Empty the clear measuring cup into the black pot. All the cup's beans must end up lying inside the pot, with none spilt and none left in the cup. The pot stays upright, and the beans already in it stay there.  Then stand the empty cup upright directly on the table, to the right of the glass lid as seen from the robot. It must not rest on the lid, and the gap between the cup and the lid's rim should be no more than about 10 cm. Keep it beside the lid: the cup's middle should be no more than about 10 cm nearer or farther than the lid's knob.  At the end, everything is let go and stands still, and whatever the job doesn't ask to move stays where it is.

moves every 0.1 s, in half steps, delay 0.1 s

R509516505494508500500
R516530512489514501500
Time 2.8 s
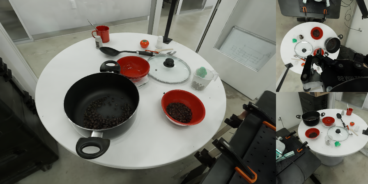C548 R552481335479596479427471438088e625416244

R528554520482526500500
R537572528476534503500
R528564525479530503500
R529566528478534504494
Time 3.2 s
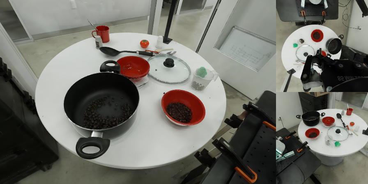C548 R556488337478594474421467448088e623415247

R530568529476536503494
R523556526482532502495
R526562528479534503500
R527568530477538501500
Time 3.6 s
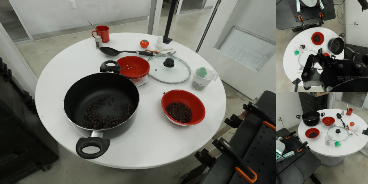C548 R561498341473590467415461464082e620414252

R523558526480532501500
R527564530479534503495
R530568532477538501495
R526556528480534501495
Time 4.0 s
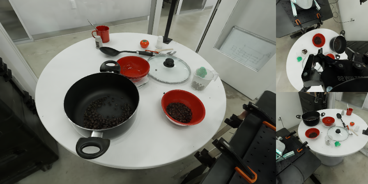C548 R566507344467587462411458481079e617413258

R529564531477534501500
R530568532477538501500
R524558530480532501500
R529562534479534500495
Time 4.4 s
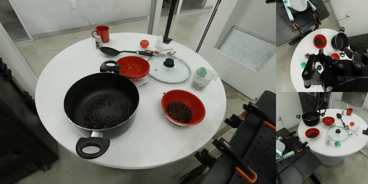C548 R571517347461582458410457500076e613413266

R532566536476536500495
R528554535482532500495
R534562541479534500500
R534566543477536498500
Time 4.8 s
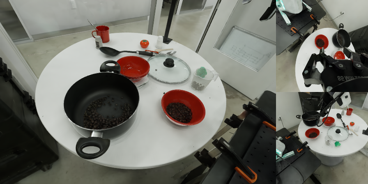C548 R575526349454577456412457518071e609414275

R529556539480532498500
R532562542477532498495
R535566545474534499495
R531554538479530500495
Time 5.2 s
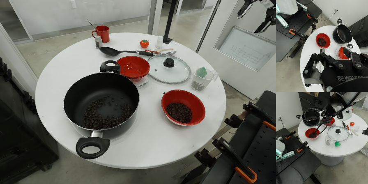C548 R580536353447573456416460536067e605416285

R535558536475532501500
R536562538472534502500
R530550535476530503500
R535556536475532501500
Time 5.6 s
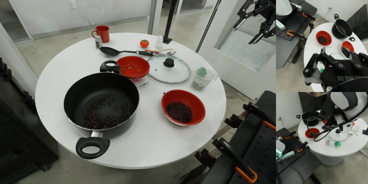C548 R585545357440568458423464552064e601421297

R535562539472534502500
R529550534475528501500
R533556538475530501500
R536562540472534502500
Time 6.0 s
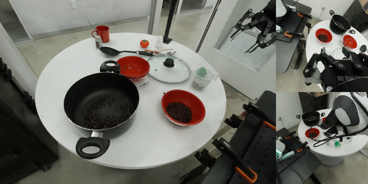C548 R590555360434564460431471567064e600428308

R529550537475530501500
R533558538473532503500
R535564539472534504500
R526554537476530503500
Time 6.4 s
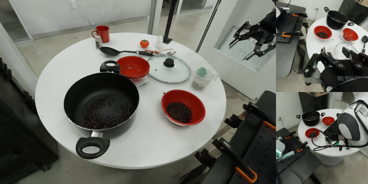C548 R595564364428560464443479579064e601436317

R529558537475530504500
R526556537475528504500
R523552537475528504500
R516536530480520504500
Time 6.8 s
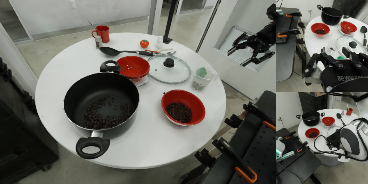C548 R600573367423556469455487588064e603445325

R513530528483518504500
R510522528486518504500
R509520526486518504500
R508516524488516505500
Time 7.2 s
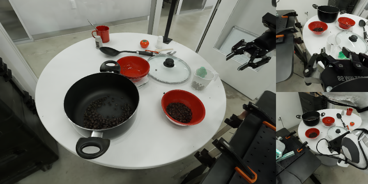C548 R603579370421554471462494592064e605451329

R508514521489514506500
R507512519490512505500
R505512518490512505500
R504512520490512505500
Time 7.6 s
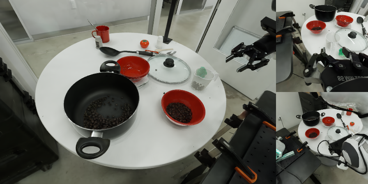C548 R605582371419553473467497594064e607454331

R502508518490512505500
R501504517493510505500
R498500514493508505500
R497496513496506504500
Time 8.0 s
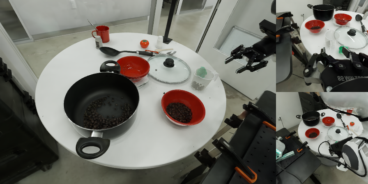C548 R605584372418552475470499595064e608456332

R497494513496504504500
R495492512496504504500
R498494509496504504500
R500496506
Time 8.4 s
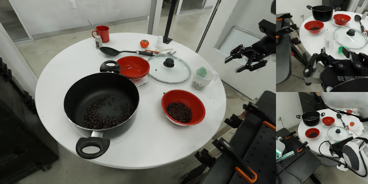C548 R605583373418551475471500596064e609457332

hold
hold
hold
hold
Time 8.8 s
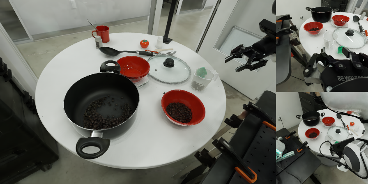C548 R605583374417550476473501596064e610458333

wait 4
R480514496
R457526491501502499500
R443542486
R435554480501504496500
R445554478501504496500
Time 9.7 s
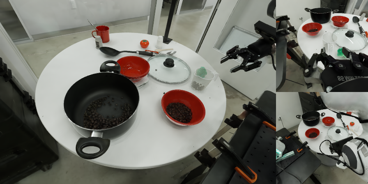C548 R600585374415548476473500596064e608459333

R456550480502502494500
R478534483502502494500
R494520489504500496500
R502510491504500496500
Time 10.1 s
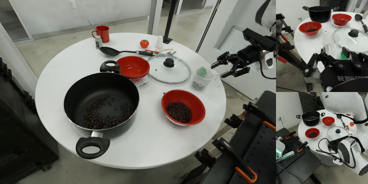C548 R592591372415548476474502597064e605461334

R505508494507500495500
R505506494507500495460
R505506494507500495460
R504504493505500497460
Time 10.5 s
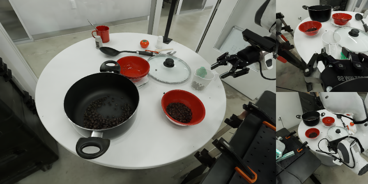C548 R593592372416549477474502597057e605461334

R500500494503500497460
R498496496501500499460
R497494500501500499467
R497492500500500500474
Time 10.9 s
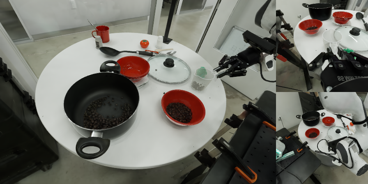C548 R593593371416550477474501597026e605460334

R499494501500500500474
R500496500500500500474
hold
hold
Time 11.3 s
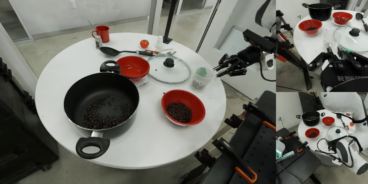C548 R593592371416550478474500597026e604459333

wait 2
R501488501
R501474501
R503442500
R503414497
R502382494
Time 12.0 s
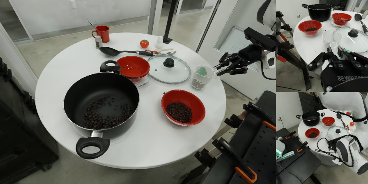C548 R593589372416551479475499597026e604457332

R500356492
R498384490
R498422487
R498462485493500502490
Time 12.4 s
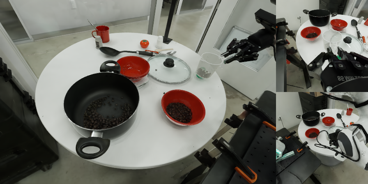C548 R593574373417551480475498597026e604446326

R499488480493498502490
R502498483492498500490
R501498490493498502490
R501496499
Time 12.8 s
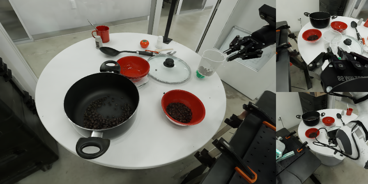C548 R592571371416550479475499597026e604443324

R503498503
R503500505
R503502508
R502502507
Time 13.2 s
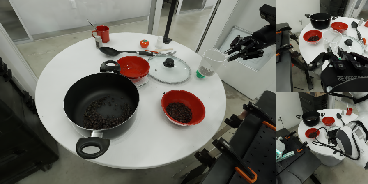C548 R593570370416550478475501597026e604443324

R502504507
R502504504
R501504501
hold
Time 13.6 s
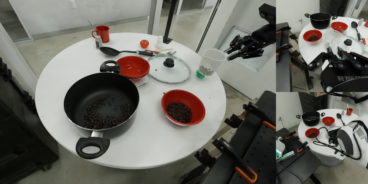C548 R593570371416550478475501597026e604444324

hold
hold
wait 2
R496488502510494504490
R489478503519490506490
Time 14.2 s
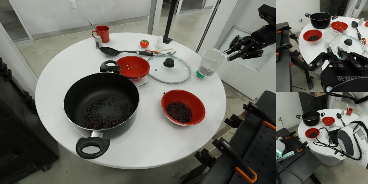C548 R593571371416550477474501597026e604444324

R466462499530482511490
R444448493539476513490
R423444485542476513490
R405444474541476515490
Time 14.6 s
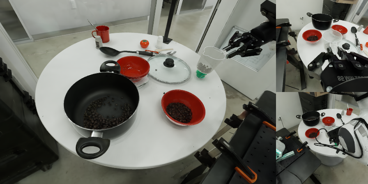C548 R589567372416549476467488593026e603442323

R406450467538480512490
R404460463536484511490
R404468463535488509490
R402470463535490509490
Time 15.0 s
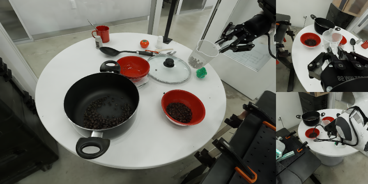C548 R576561369416546472456472585026e600437318

R425478470529496507490
R425480470529496507490
R423482469529496507490
R412482467530494508490
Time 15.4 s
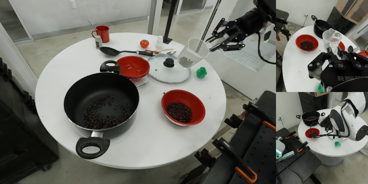C548 R565558365415545472453460578026e597433313

R427486470524496506490
R424486468524496506490
R422488468526496507490
R413488465529496507490
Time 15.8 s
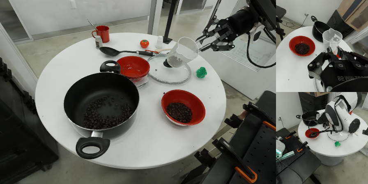C548 R553556361415544472450451572026e595430309

R430490470523498504490
R430492467524496503490
R426492466526496504490
R417492464529496507490
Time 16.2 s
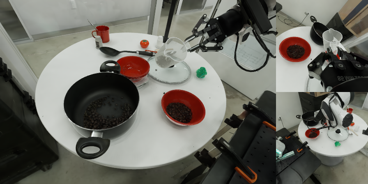C548 R542555357415543471449443564026e592428306

R434494468523498504490
R431494466523496504490
R429492466526496504490
R420492464527496505490
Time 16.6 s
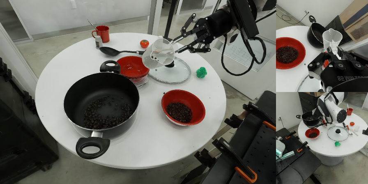C548 R531554353414542471449435556026e590427304

R437494468524498503490
R436496464524496503490
R433496464526496504490
R424496462529494507490
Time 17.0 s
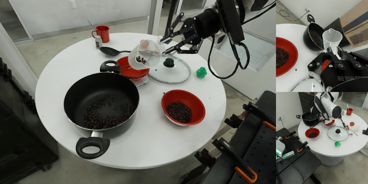C548 R519553349414542471449428548026e587426302

R440498468524496503490
R439502467526494504490
R434504466530494505490
R424504465533492508490
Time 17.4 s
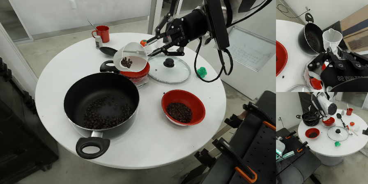C548 R508553345413540471451422538026e583426300

R442508472527496505490
R440514471530492505490
R435520474536490508490
R441522479534492506490
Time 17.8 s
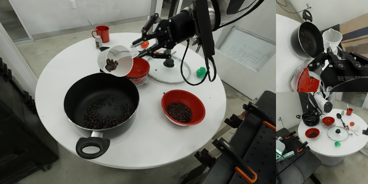C548 R498552340413539471454415525026e580427298

R441530482539488508490
R445536483542486510490
R458540493547484513490
R473544497550484515490
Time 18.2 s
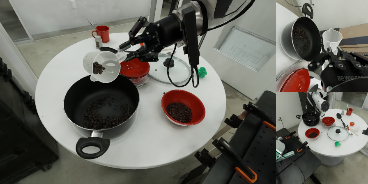C548 R489553336412538470459409506025e577428299

R485546502553484515490
R490542502552482517490
R492536500552482517490
R489530498551482518490
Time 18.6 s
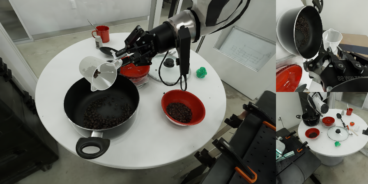C548 R487558336412538470467408480025e573431301

R488522495551482521490
R491516492551482521490
R492510491551482521490
R494504489551482521490
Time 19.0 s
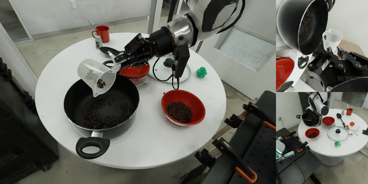C548 R486561335412536469480413455025e572434303

R494496489551482521490
R497494489552484522490
R498492487549484520490
R499494486548486518490
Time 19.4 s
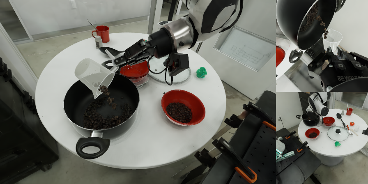C548 R485560334411533468495425435025e572434304

R502496489533492514490
R504498490520498507490
R505500491513500503490
R505500491509502502490
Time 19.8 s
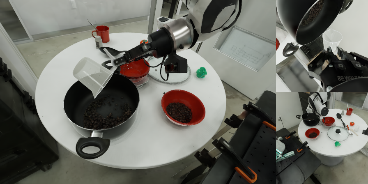C548 R484559333411532468504434425025e572434304

R505500491507502501490
R505502491506504500490
R505500491
R504500493
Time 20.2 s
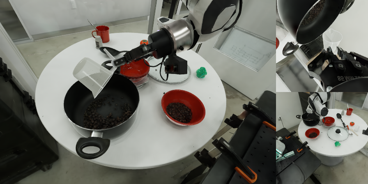C548 R484559333410532469504436423025e572434304

R504498496
R503496500
R500498503
R500498503
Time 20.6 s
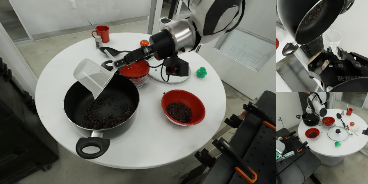C548 R485559332410532470503437423025e572433303

hold
hold
hold
hold
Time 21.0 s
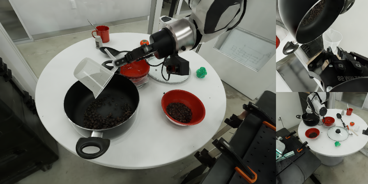C548 R485559332410533470503438422025e572433302

hold
hold
hold
hold
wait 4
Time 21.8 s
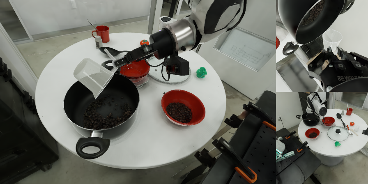C548 R485559332410533470503437422025e572433302

hold
R499490504490506496490
R500480508478512491490
R501466511467518486490
R502454513461522484490
R511448518456526483490
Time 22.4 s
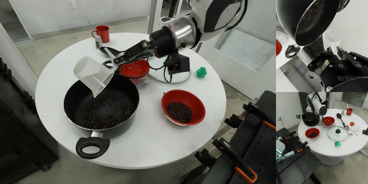C548 R485558333410534471495428430025e573432301

R522448520455528484490
R541454529454530483490
R556460539452530484490
R571470550454528486490
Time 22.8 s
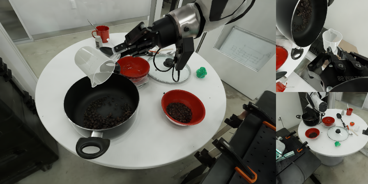C548 R486552338410536476480416450025e576428298

R581476556457526486490
R569484543467518489490
R568488541468516491490
R569492540467514492490
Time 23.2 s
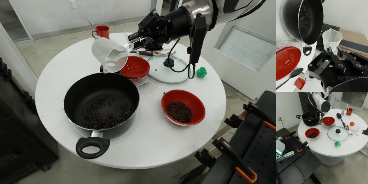C548 R496550347409538482468410472025e581426298

R569494540467514492490
R575494548468514493490
R577494552469514496490
R577494558469514496490
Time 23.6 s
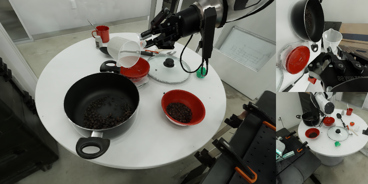C548 R506551354410541485461409490025e584426299

R558494543474508499490
R556500545474508499490
R558504546474508499490
R567510554470510497490
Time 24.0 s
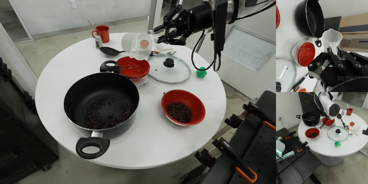C548 R516550362410541488458409505025e587426301

R558510546474508499490
R562510550474508499490
R565512550474508499490
R571512555473508497490
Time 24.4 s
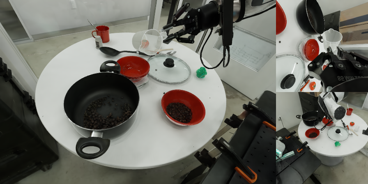C548 R525551370410542490457412519025e589427304

R561510546477506498490
R564510549476506500490
R565510550474506499490
R573512554470508497490
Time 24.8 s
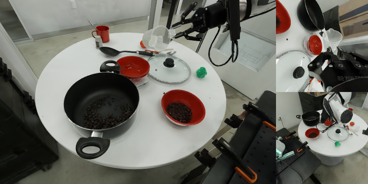C548 R534552377410543493457415531025e591430308

R562512545474506499490
R565512547474506499490
R568512547474508499490
R575512554472508499490
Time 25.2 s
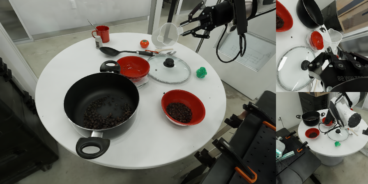C548 R544553385410543495459420544025e593432312

R563512543476506500490
R568512544474506499490
R569514546472506499490
R577514549470508497490
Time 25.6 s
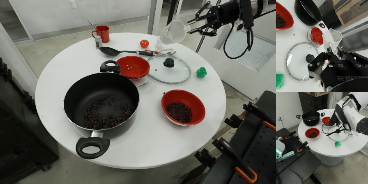C548 R553554393410544497462426555025e596436316

R565512542474506499490
R568512541472506499490
R569514543470508497490
R578514548467510498490
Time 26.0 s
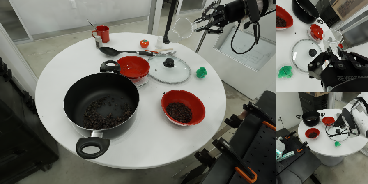C548 R563555401411545499466433566025e598439320

R566514537473506500490
R569518537472506499490
R570524538469508499490
R576528544464510498490
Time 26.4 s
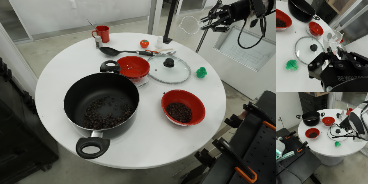C548 R573555408411545501472442576025e602444324

R581536545463512499490
R581544545462514498490
R576548538463512499490
R570558536460514499490
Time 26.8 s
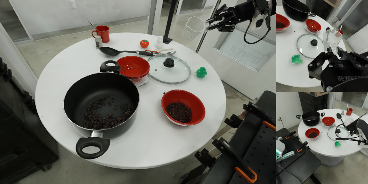C548 R584559416412547505481455587025e606450329

R569564534457514500490
R558562528463512499490
R554570524462514501490
R551576521459518501490
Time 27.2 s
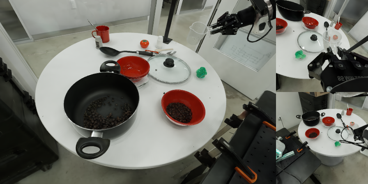C548 R594566422413548506491471595025e610459333

R538562515465514503490
R532572512466514502490
R527582508465514503490
R523580507468514503490
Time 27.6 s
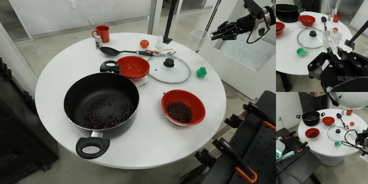C548 R600576425414550508501487599025e613468336

R516588501475510504490
R508594497482506502490
R503578497487502502490
R500564500493500502490
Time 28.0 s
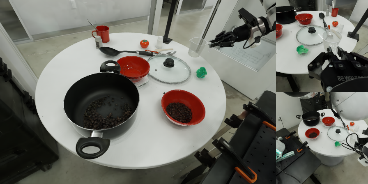C548 R603587425414550508508498600025e615476339

R497540503
R499522504
R500512503496498502537
R501508501496498502536
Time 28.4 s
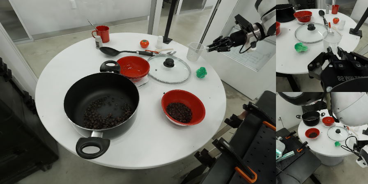C548 R602592425414550508509500600025e615481339

R501510499496498502536
R500512494497498503529
R498510493497498503520
R498506493499498501511
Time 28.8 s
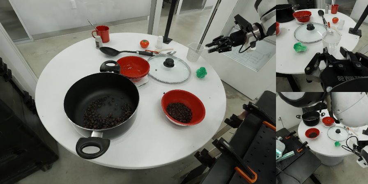C548 R603593426414550508509500600055e616482340

R498498493
R498494496
R500492497
R500494497
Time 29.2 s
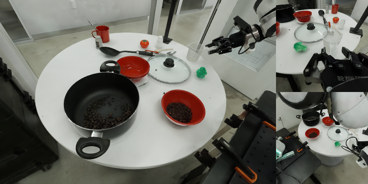C548 R602594426413550507509501600062e616483340

R501496496
R501498496
R501498496
R501498496
R534470495
R566440492
R585402492
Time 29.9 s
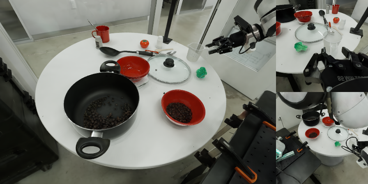C548 R604593425414550506508501600062e617482339

R592372493
R562400496
R528438496
R501478493
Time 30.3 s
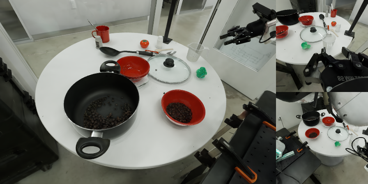C548 R617577425413550507508500600062e622476337

R487502491
R485510490
R487508494
R493504496
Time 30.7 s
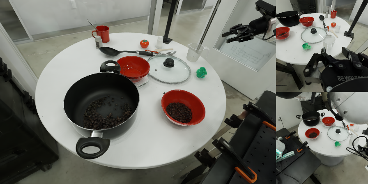C548 R617576424413549506508501600062e622474337

hold
R503498503
R504496504
R504498504
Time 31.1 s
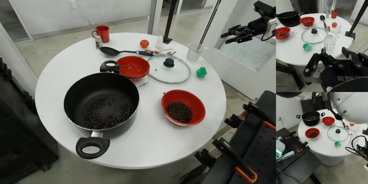C548 R616576424413549506507502600062e622474337

R504500504
R500502503
hold
hold
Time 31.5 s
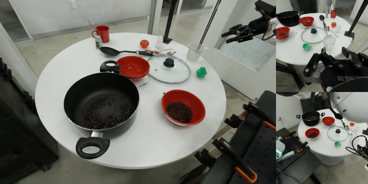C548 R617576424414550506508501600062e622473337

hold
hold
hold
hold
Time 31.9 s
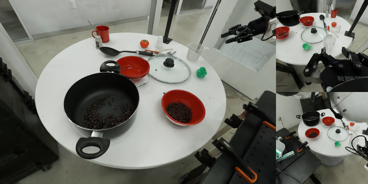C548 R616576424414550506508501600062e621473337

hold
hold
hold
hold
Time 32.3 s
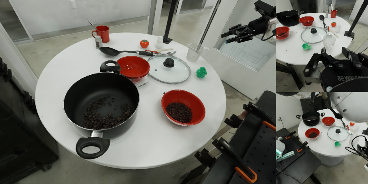C548 R616576424414550507508501600062e621473337

hold
hold
hold
hold
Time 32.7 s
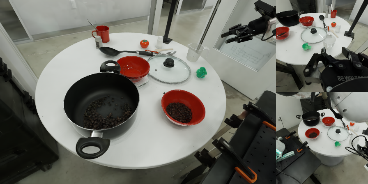C548 R616576424414550507508501600062e621473337

hold
hold
hold
hold
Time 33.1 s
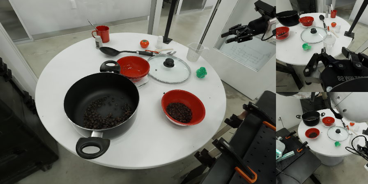C548 R616576424414550507508501600062e621473337

done
